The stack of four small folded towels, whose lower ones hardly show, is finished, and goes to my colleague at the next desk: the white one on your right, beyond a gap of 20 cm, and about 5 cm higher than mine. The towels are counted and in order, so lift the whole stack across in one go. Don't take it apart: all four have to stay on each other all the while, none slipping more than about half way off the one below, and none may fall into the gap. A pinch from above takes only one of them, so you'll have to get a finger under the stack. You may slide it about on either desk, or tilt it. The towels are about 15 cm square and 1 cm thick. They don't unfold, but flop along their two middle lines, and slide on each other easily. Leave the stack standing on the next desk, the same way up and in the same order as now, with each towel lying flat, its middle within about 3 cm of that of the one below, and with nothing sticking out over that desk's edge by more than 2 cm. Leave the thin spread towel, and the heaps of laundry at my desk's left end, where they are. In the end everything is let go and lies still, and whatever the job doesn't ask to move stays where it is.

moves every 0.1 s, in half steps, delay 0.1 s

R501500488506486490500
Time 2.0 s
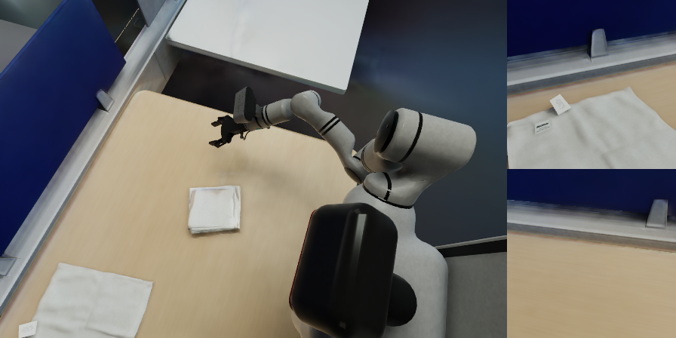C568 R467693360419559506506498600064e568653318 L413688204430556544557505582065e521653176

R500500478513470481500
R499496474518462478500
R500496476522460476500e485468576
R501496475521460474500e476464576
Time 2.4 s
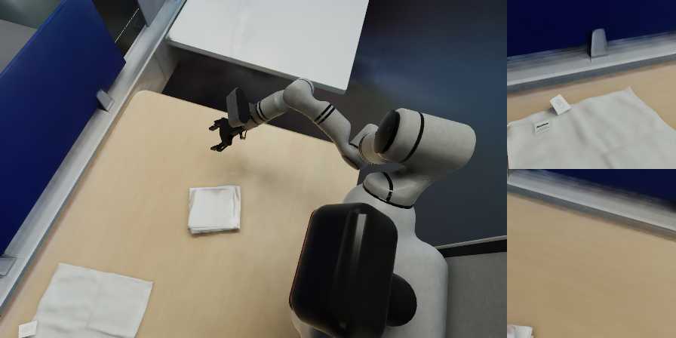C568 R467693355428569495484490598064e566650327 L413688204430556544557505582065e521653176

R502494477521460474500
R500496476519460475500
R500496476519460475500
R500494476519460475500
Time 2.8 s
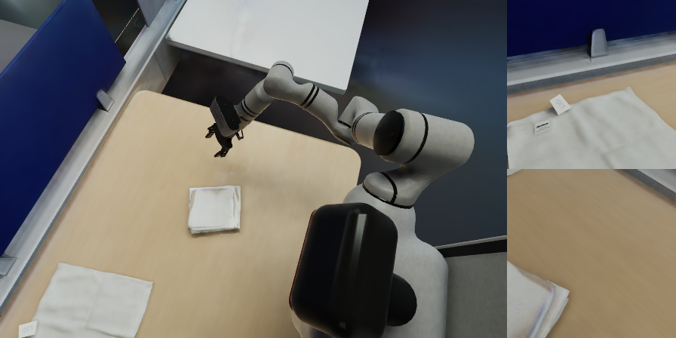C568 R468693349445582487454483587064e558643340 L413688204430556544557505582065e521653176

R499494474519460475500
R499494474519460475500
R499494474519460475500
R499494474519460475500
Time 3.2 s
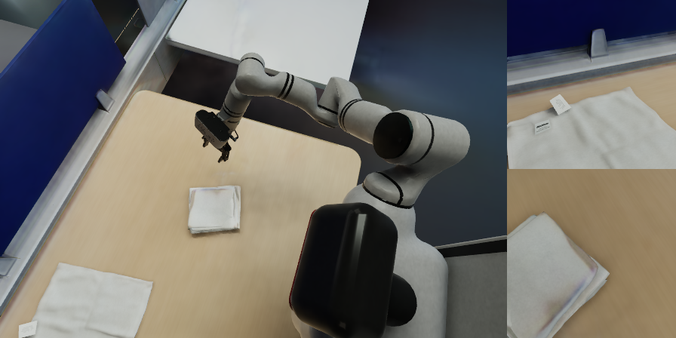C568 R468693342469594486425484564064e543633346 L413688204430556544557505582065e521653176

R499492474520460477500
R497492475520460477500
R497494475519460475500
R497494475517462476500
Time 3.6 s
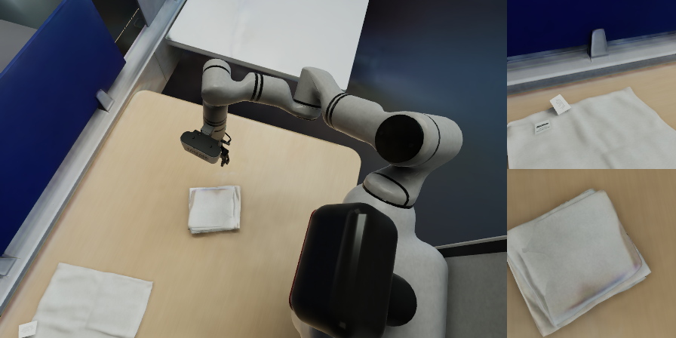C568 R469692337490599493407493537064e528625344 L413688204430556544557505582065e521653176

R498494472518464478500
R496496482510480489500
R496498491501494497500
hold
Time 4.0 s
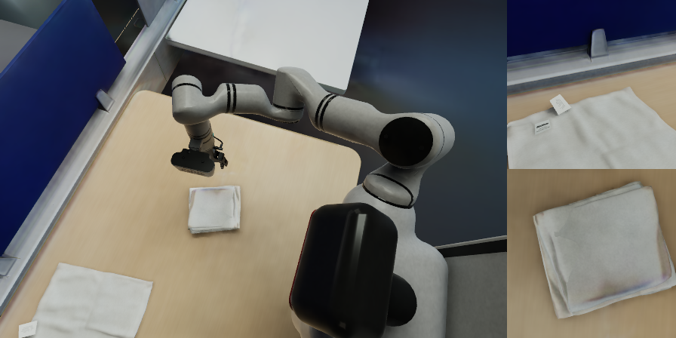C568 R468691334500600500402500521064e519620340 L413688204430556544557505582065e521653176

hold
hold
R502508472500496500500
R503518445500492500500
R508530419500488500500
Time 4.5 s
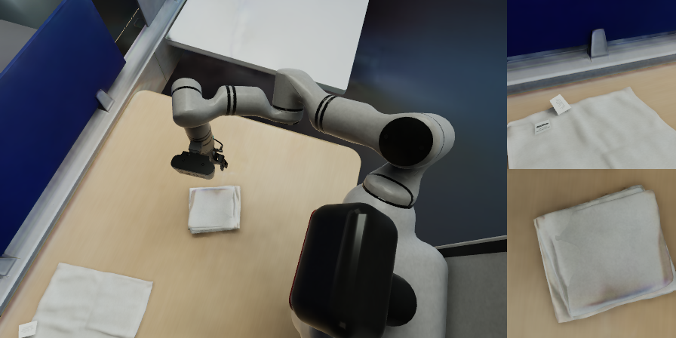C568 R468692330499600500402499520064e519621338 L413688204430556544557505582065e521653176

R509534407500486500500
R509536398499484498500
R507534399499486498500
R506534397500484500500
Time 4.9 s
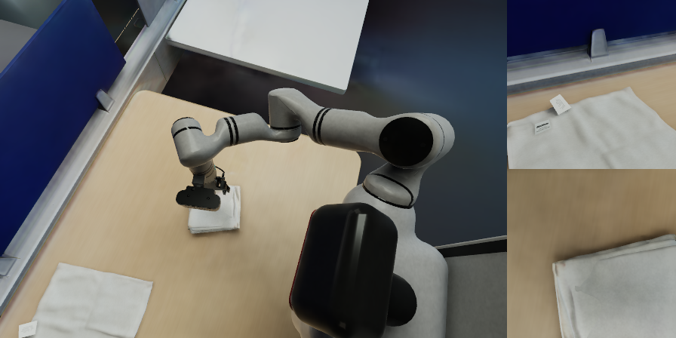C568 R470700309500600500400500510064e517628329 L413688204430556544557505582065e521653176

R506534397500484500500
R505534395500484500500
R506534397500486500500
R507544408500488500500
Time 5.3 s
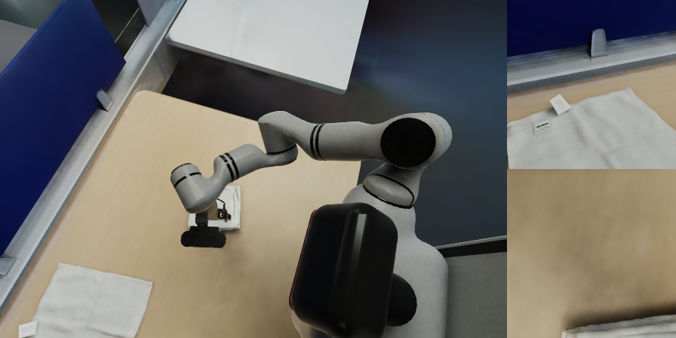C568 R471706291500600500400500501064e514631319 L413688204430556544557505582065e521653176

R506554420500488500500e489502454
R505560455500492500500e495500476
R501558484
R502544513
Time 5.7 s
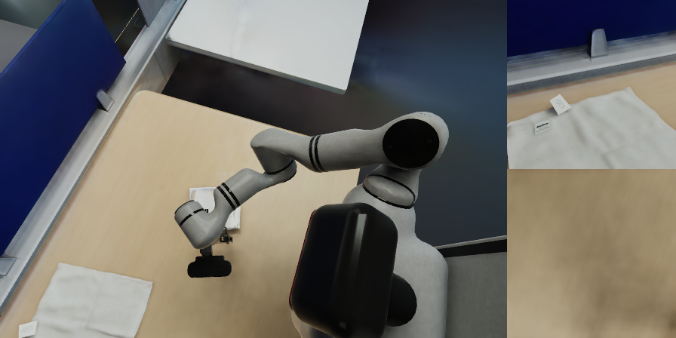C568 R471718279500600500400500494064e513632311 L413688204430556544557505582065e521653176

R502530523
R497516539500506500500
R493506550500508500500e498486537
R486502562500518500500e496480542
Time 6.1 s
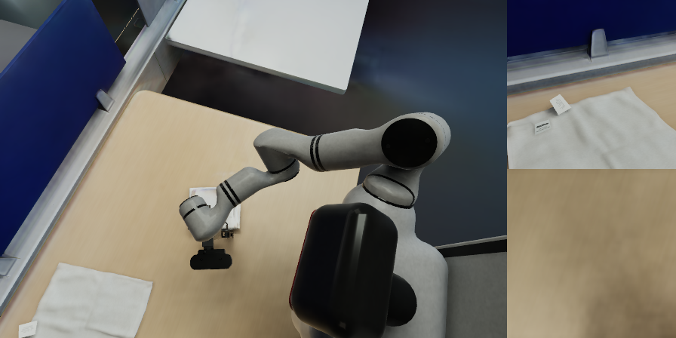C568 R471722284500600500400500496064e514633313 L413688204430556544557505582065e521653176

R479500572500528500500
R483500579502530499500
R490500580502530499500
R496500584500528500500
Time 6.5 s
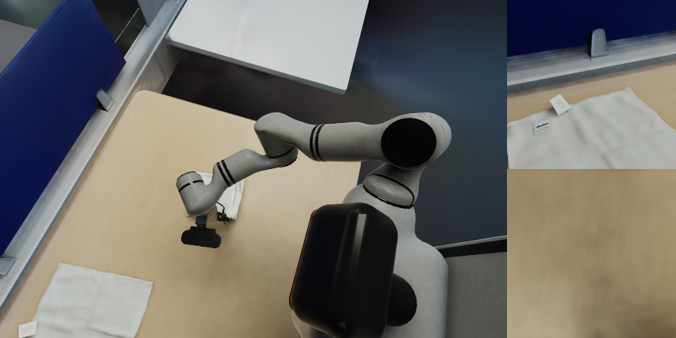C568 R468722298500600500401500514064e514630320 L413688204430556544557505582065e521653176

R501500586500526500500
R508502585500522500500
R511502583500520500500
R518502584502516499500
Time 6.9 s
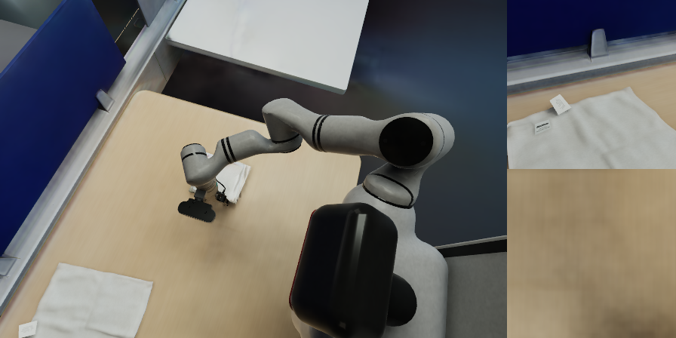C568 R468722316500600499405500532064e518630329 L413688204430556544557505582065e521653176

R520500584502514499500
R526500581500512500500
R527500580500508500500
R532502580
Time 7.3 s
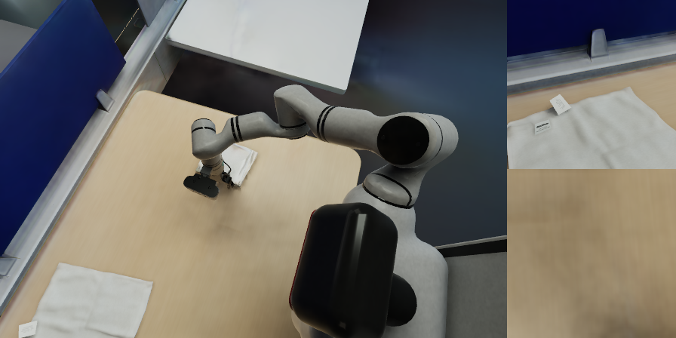C568 R472722331500600500408500538064e523629336 L413688204430556544557505582065e521653176

R533500577500504500500
R535500578
R537500578502500499500
R538500575502498499500
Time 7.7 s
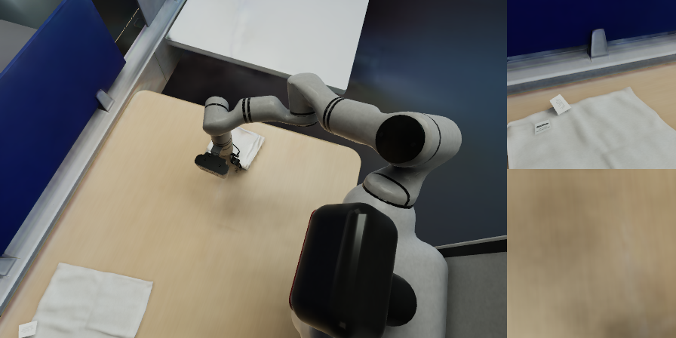C568 R479722348500600500408500538064e530628344 L413688204430556544557505582065e521653176

R539500577500496500500
R537500573500494500500
R537500569500492500500
R528500553500492500500
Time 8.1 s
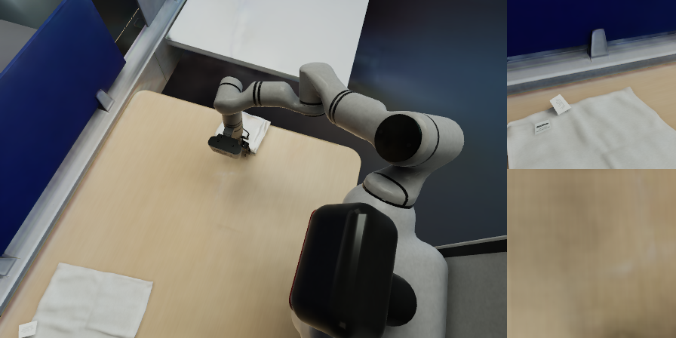C568 R487722362500600499405500532064e535626349 L413688204430556544557505582065e521653176

R523500544502496499500
R512498506
R508494476
R525462474503500510500
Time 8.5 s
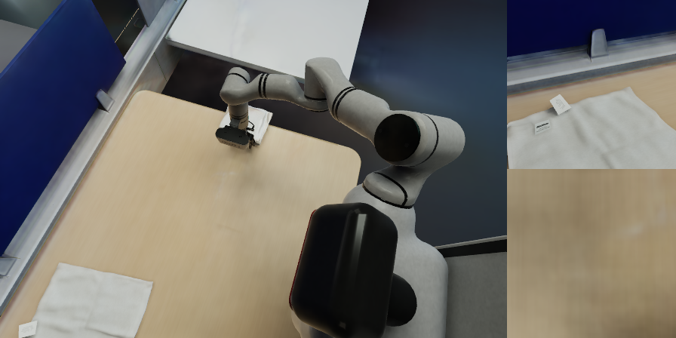C568 R489721364499600500405499530064e543625352 L413688204430556544557505582065e521653176

R547430491507500519500
R576428524512502525500
R583434538512502530500
R593468560513504532500
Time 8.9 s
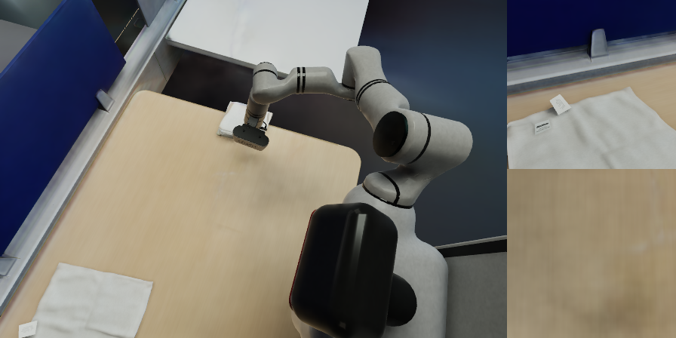C568 R499707364479598505407479530064e568623355 L413688204430556544557505582065e521653176

R589494570514504533500e665490452
R595510574513504532500e646494430
R587512571510504535500
R587514567507506534500
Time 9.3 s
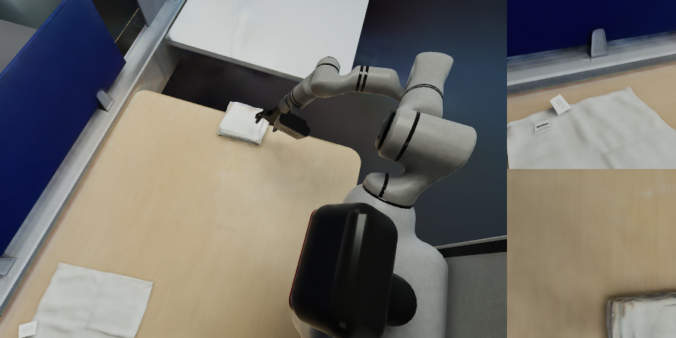C568 R513706378457589514414455524064e595620348 L413688204430556544557505582065e521653176

R582510565507508532500
R552506539501510521500
R534506526500510518500
R533504531505502520500
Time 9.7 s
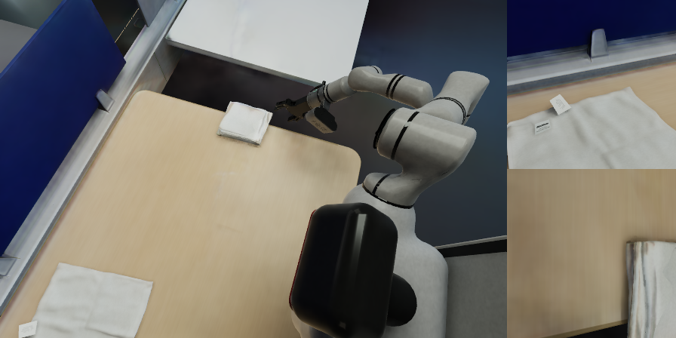C568 R526707389441579520424438522064e606621336 L413688204430556544557505582065e521653176

R528508517499506512500
R505504497494504505500
R497500495
hold
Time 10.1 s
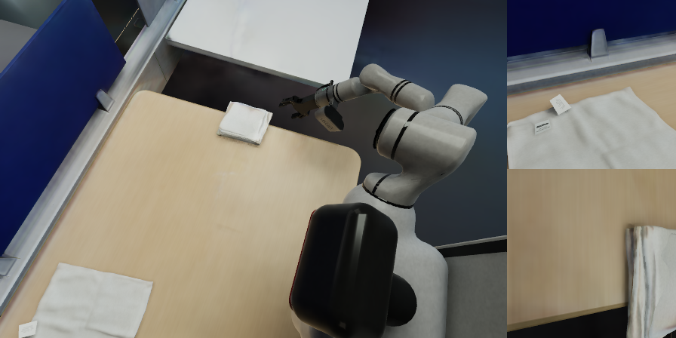C568 R530707392436574521429433523064e606626332 L413688204430556544557505582065e521653176

hold
hold
R488512499503502507500
R475522499505502515500
R462536494504506522500
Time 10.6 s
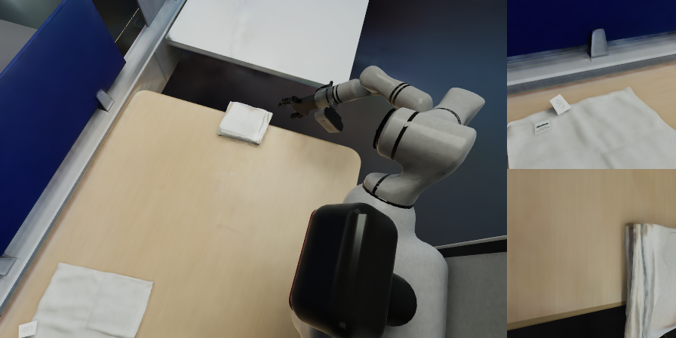C568 R529709393434572523431430521064e605629331 L413688204430556544557505582065e521653176

R449542496507506528500
R448542494503506525500
R446534495500506522500
R452522501501502515500
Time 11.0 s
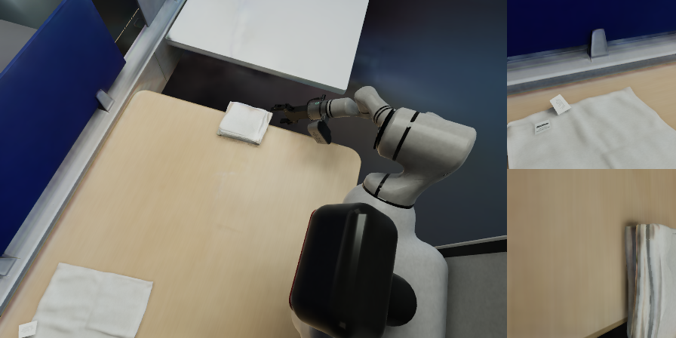C568 R521717393424559528444419519064e595641326 L413688204430556544557505582065e521653176

R456518501500500509500
R461512507
R466510507500500504500
R469506508
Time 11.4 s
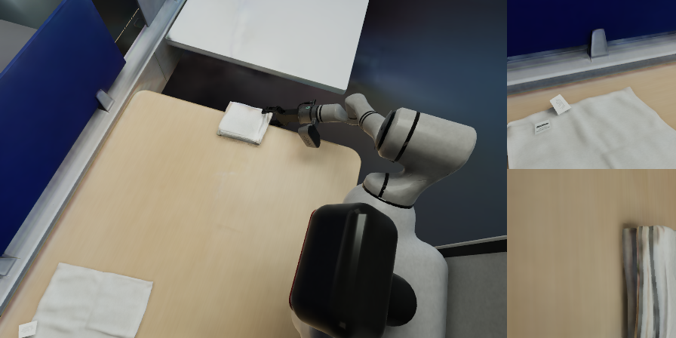C568 R512721394421554529449416518064e585645328 L413688204430556544557505582065e521653176

R470506508
R471506509
R474506510501500502500
R476504509
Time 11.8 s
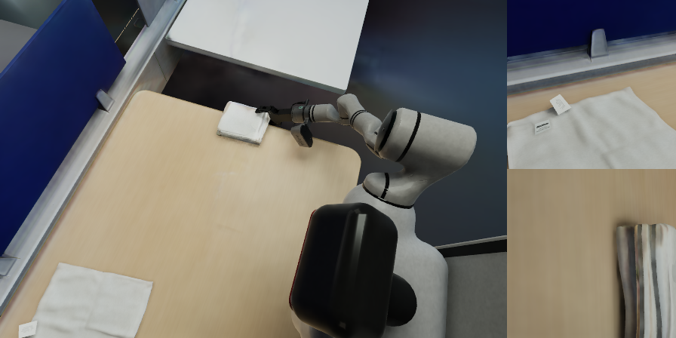C568 R506722396420553529450415518064e580645331 L413688204430556544557505582065e521653176

R475504508
R487498504501500502484
R498490501501500502484
R504486498500500500474
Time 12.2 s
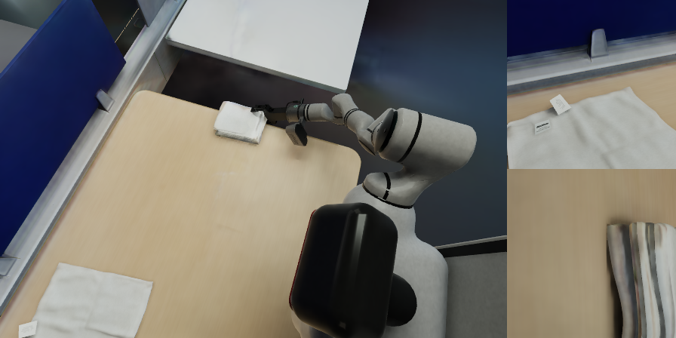C568 R503721397419551530452414518051e578646332 L413688204430556544557505582065e521653176

R505486496501500497481
R506486495501500497466
R508486494501498497473
R509488496501498497483
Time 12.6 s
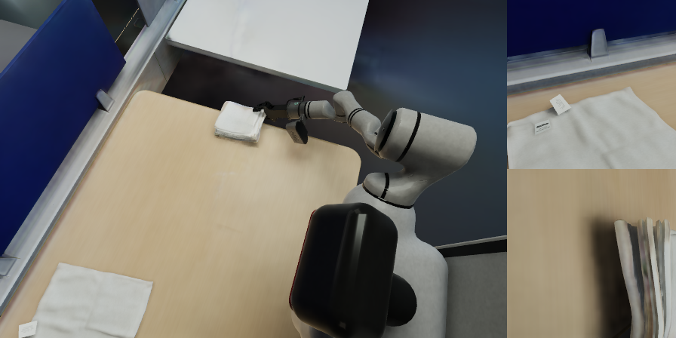C568 R502717397419551530453414518024e582645330 L413688204430556544557505582065e521653176

R512490497500500496490
R509490500501500497491
R507488501501498497491
R504470500502500504490
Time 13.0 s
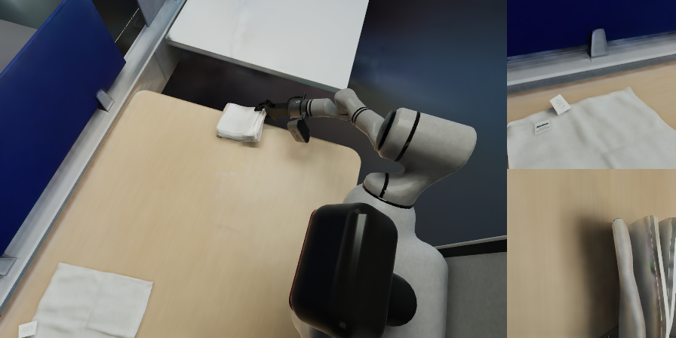C568 R504714396420552530452415519019e586645328 L413688204430556544557505582065e521653176

R503452501507502510490
R505440502505506515490
R503430501506506517490
R503426501506506517490
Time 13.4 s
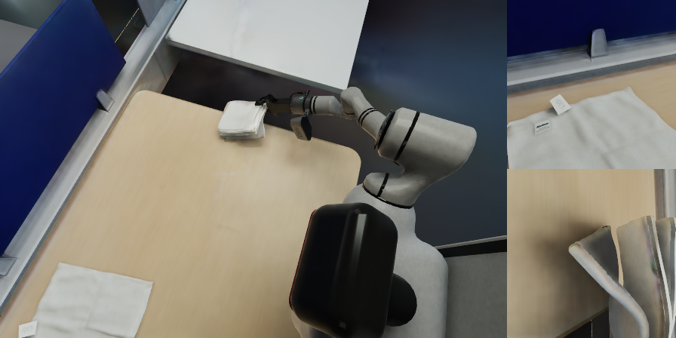C568 R504703397417544533459410516018e590644325 L413688204430556544557505582065e521653176

R504428498506506517490
R504436500505506515490
R503446501504506513490
R503470501503504507490
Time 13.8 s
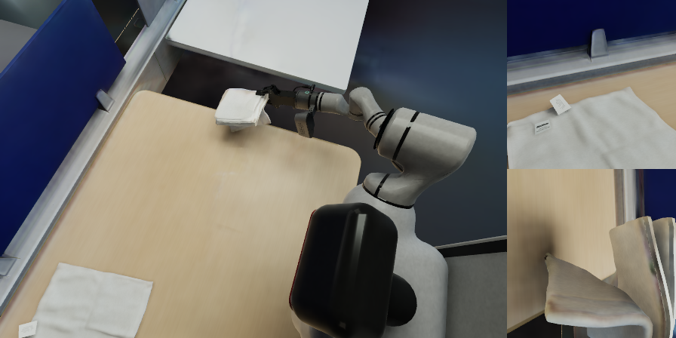C568 R504689397414533538470406513018e593644319 L413688204430556544557505582065e521653176

R502492499
hold
hold
hold
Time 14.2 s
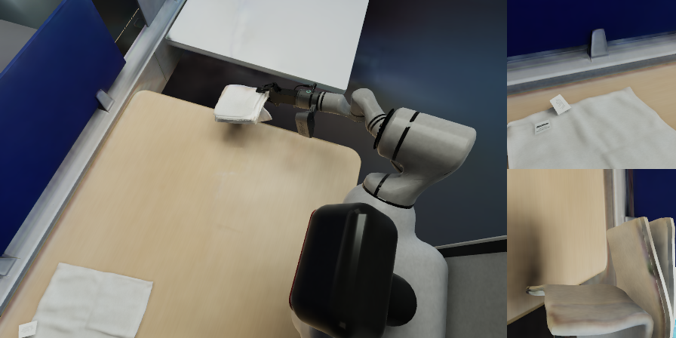C568 R504687397413531540472405512018e594645317 L413688204430556544557505582065e521653176

hold
hold
hold
hold
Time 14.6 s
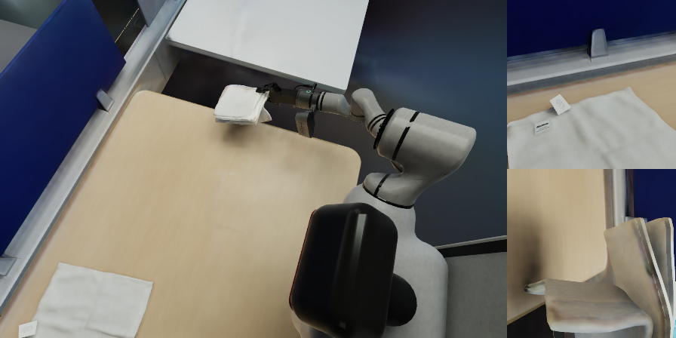C568 R504687397413531540472405512018e594645317 L413688204430556544557505582065e521653176

hold
hold
hold
hold
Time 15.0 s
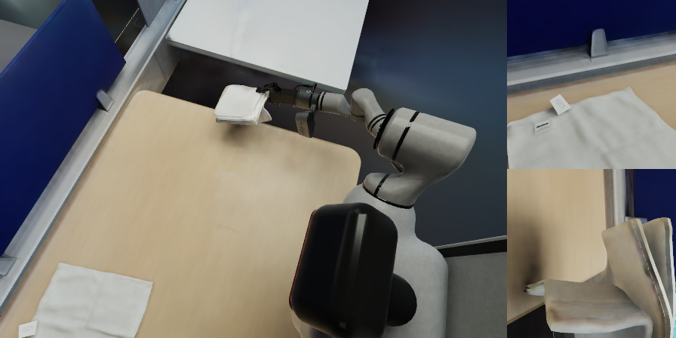C568 R504687397413531540472405512018e594645317 L413688204430556544557505582065e521653176

hold
hold
hold
hold
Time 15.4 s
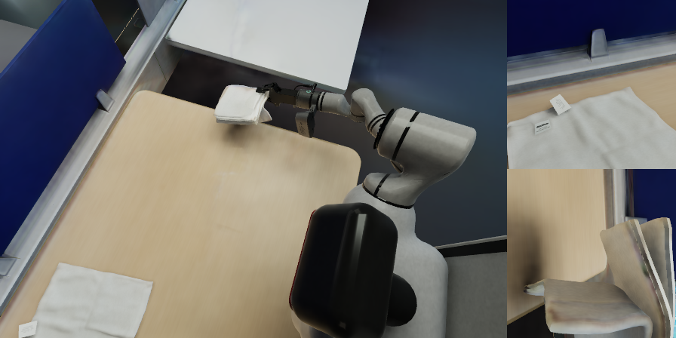C568 R504687397413531540472405512018e594645317 L413688204430556544557505582065e521653176

hold
hold
hold
hold
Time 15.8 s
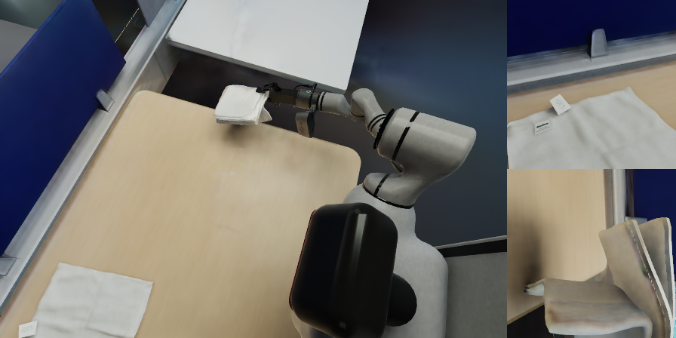C568 R504687397413531540472405512018e594645317 L413688204430556544557505582065e521653176

hold
hold
hold
hold
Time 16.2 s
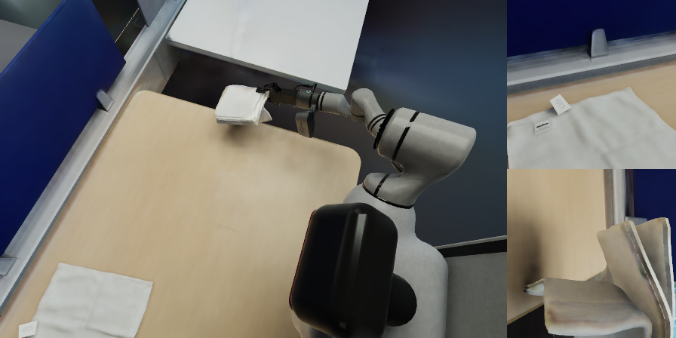C568 R504687397413531540472405512018e594645317 L413688204430556544557505582065e521653176

hold
hold
hold
hold
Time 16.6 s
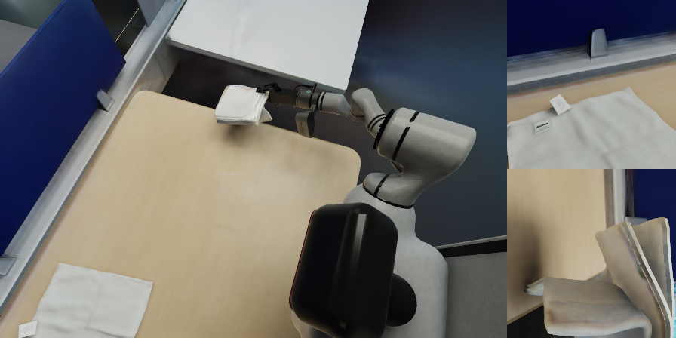C568 R504687397413531540472405512018e594645317 L413688204430556544557505582065e521653176

hold
hold
hold
hold
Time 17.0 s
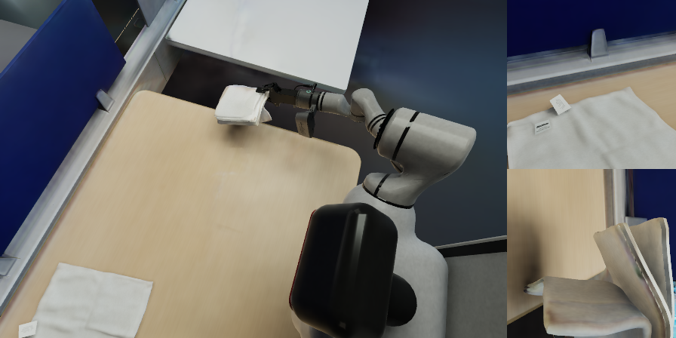C568 R504687397413531540472405512018e594645317 L413688204430556544557505582065e521653176

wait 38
R504488518500506500490
R510478535500512500490
R520462564502522499490
R524452582502530499490
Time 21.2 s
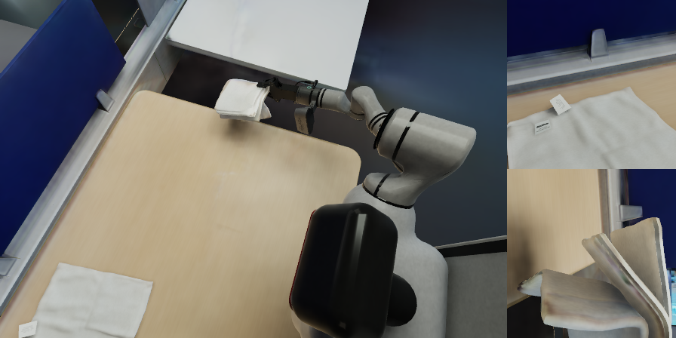C568 R505683402416531545474405515017e595644318 L413688204430556544557505582065e521653176

R530450594504534498490
R534458599503536496490
R539470601503538496490
R540476603504538494490
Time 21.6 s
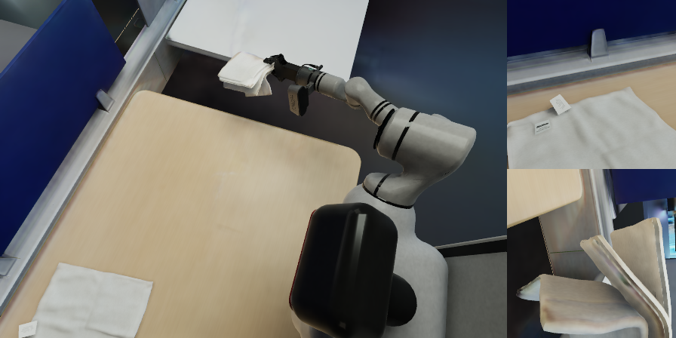C568 R511676420431532565480405525017e598637327 L413688204430556544557505582065e521653176

R545478607507536492490
R552472617506540495490
R540482607502540499490
R533488597500538500490
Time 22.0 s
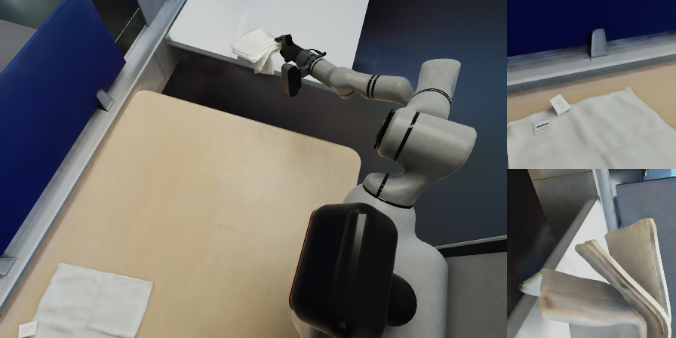C568 R522675444456534583484406530017e595620348 L413688204430556544557505582065e521653176

R539486599500538500490
R540490596500538500490
R550494589500536500490
R556498580499534503490
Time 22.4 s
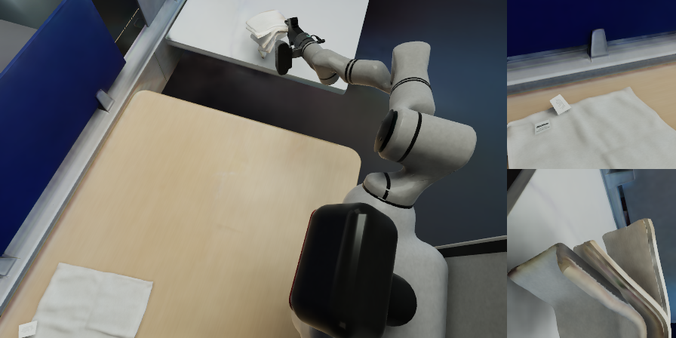C568 R531674461478534591492406533017e583619355 L413688204430556544557505582065e521653176

R568506563498530501490
R568512549498526501490
R575518526498524501490
R575520504498522501490
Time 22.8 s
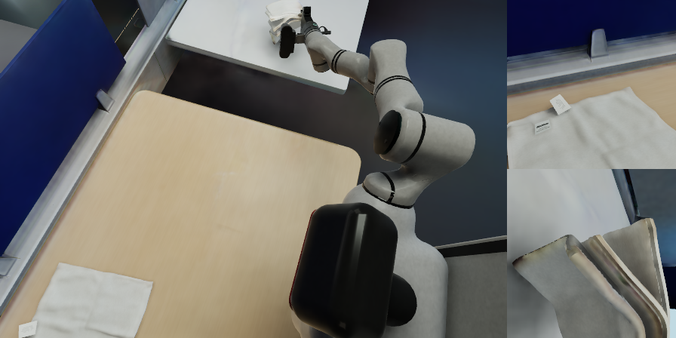C568 R548676474500535593500407535017e574621357 L413688204430556544557505582065e521653176

R567528477498516501490
R562532459499512498490
R553538453497508499490
R546536453496506500490
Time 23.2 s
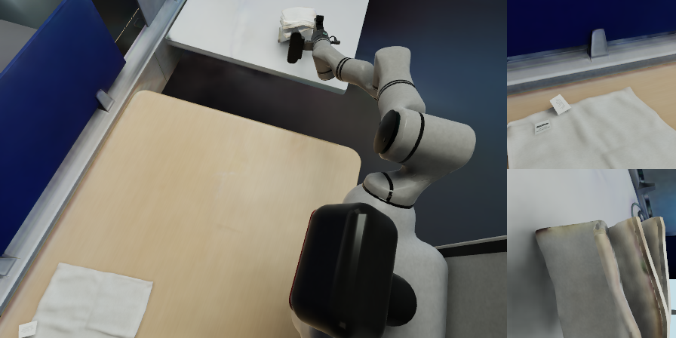C568 R559682468508537593504407537017e577623355 L413688204430556544557505582065e521653176

R543536455
R544538457496502500490
R541542460495502498490
R537538467495500498490
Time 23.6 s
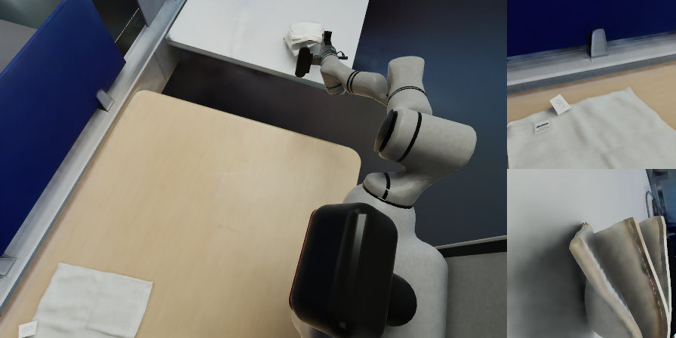C568 R568691458510540591505408540017e585625350 L413688204430556544557505582065e521653176

R529538468493500499490
R526536472493500499490
R521534474494500501490
R522534476494500501504
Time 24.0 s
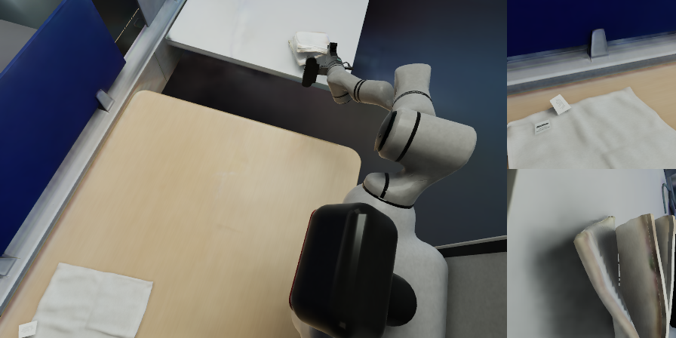C568 R573698452510545589505410544017e589627347 L413688204430556544557505582065e521653176

R517528481494500501500
R515526484493500499490
R509516491
R506510495
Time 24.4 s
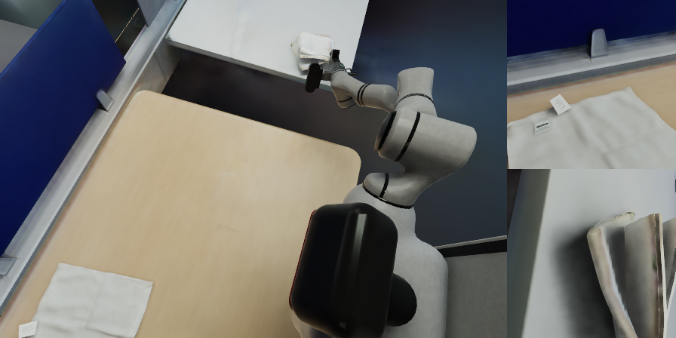C568 R575702450509547588505412547017e590628346 L413688204430556544557505582065e521653176

R505508496
R505506496
R503506496
R503506496
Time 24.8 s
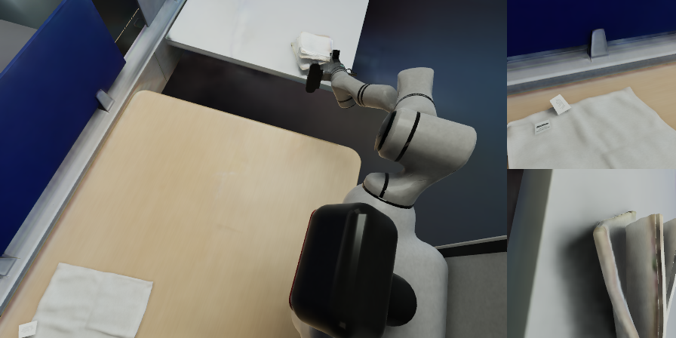C568 R575702450510548587505412547017e590628346 L413688204430556544557505582065e521653176

R503506496
R501504497
hold
hold
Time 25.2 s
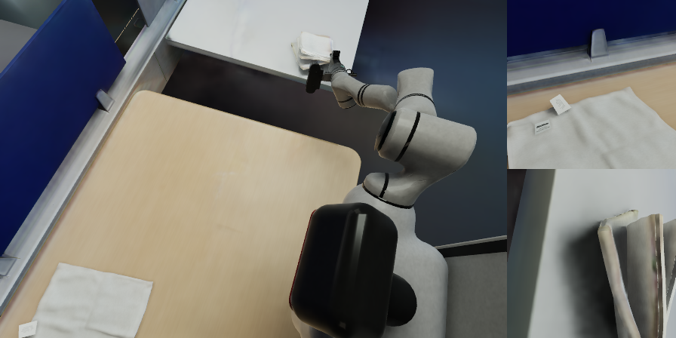C568 R575703449510548587505412548017e591628346 L413688204430556544557505582065e521653176

hold
hold
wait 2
R500500500500500500532
R500500500500500500532
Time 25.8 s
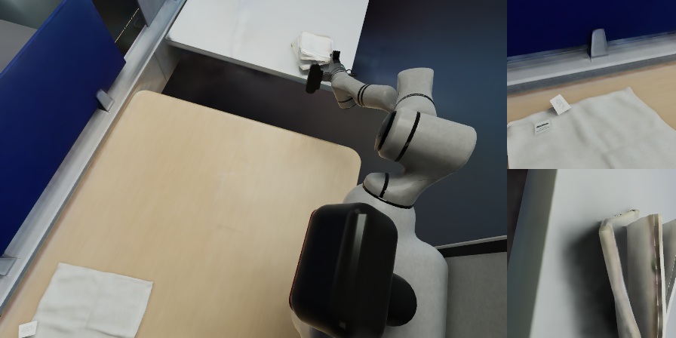C568 R575704449510549587505413548024e591628346 L413688204430556544557505582065e521653176

R499496503501500502523
R500492504503500501506
R500492504
R499496503
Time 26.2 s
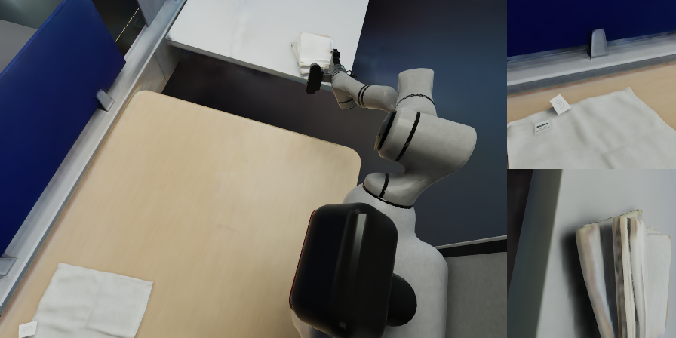C568 R576704449510548587505412548047e591628346 L413688204430556544557505582065e521653176

hold
R498498483
R496500464
R497502448
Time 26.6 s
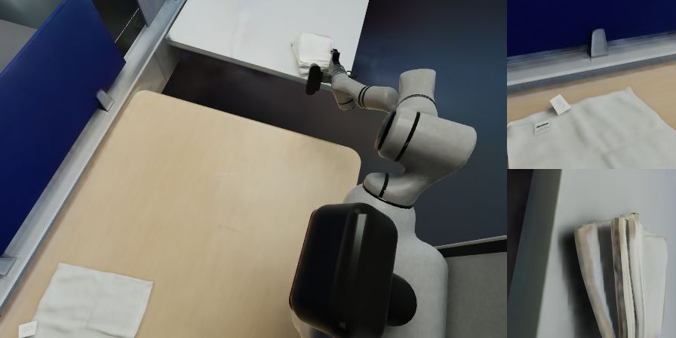C568 R575703446509548587506412547047e593628344 L413688204430556544557505582065e521653176

R498502441
R498490436496504500505
R500476436493506499505
R502478462496506500500
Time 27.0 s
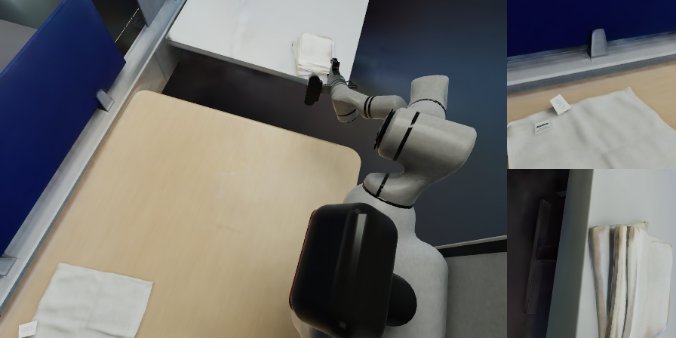C568 R573701434510550586506413549050e598627341 L413688204430556544557505582065e521653176

R504458462494510501509
R500432449487514502508
R500436458490514503509
R505454469494512501506
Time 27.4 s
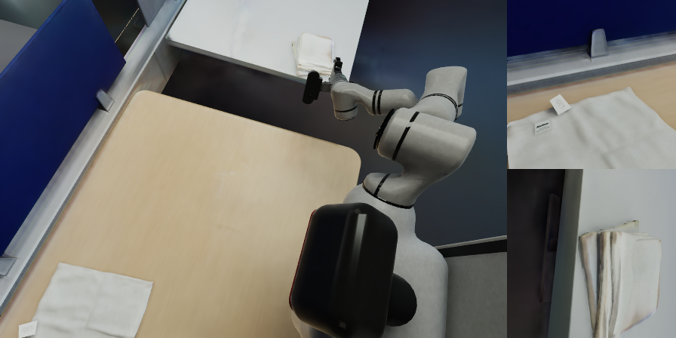C568 R572691425516555582511417554060e602621341 L413688204430556544557505582065e521653176

R502478481496506500500
R503492496
hold
hold
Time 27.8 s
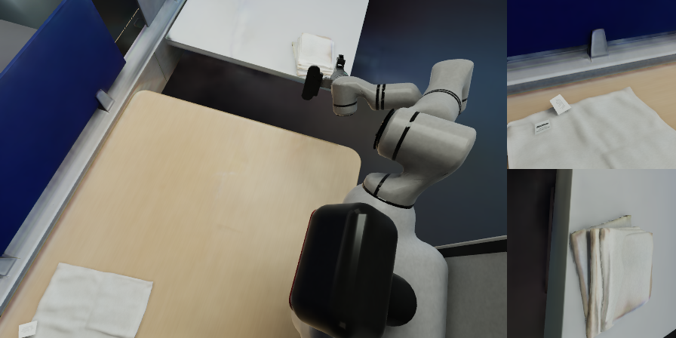C568 R572687421519557580514418556064e603618343 L413688204430556544557505582065e521653176

hold
hold
hold
hold
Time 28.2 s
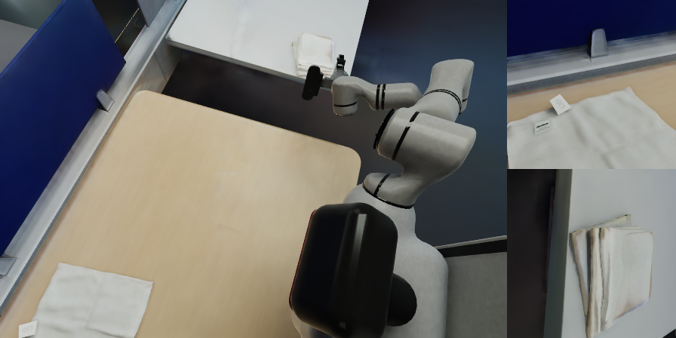C568 R573687421519557580514418556064e603618343 L413688204430556544557505582065e521653176

hold
hold
hold
hold
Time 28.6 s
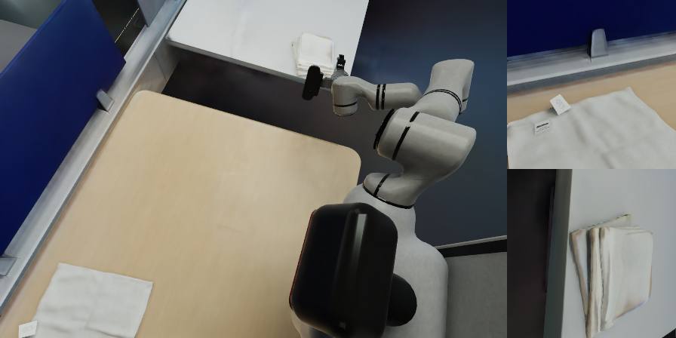C568 R573687422519557580513418556064e603618343 L413688204430556544557505582065e521653176

hold
hold
hold
hold
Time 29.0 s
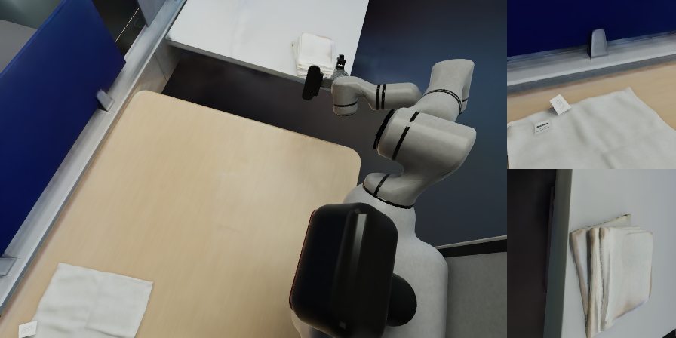C568 R573687422519557580513418556064e603618343 L413688204430556544557505582065e521653176

done
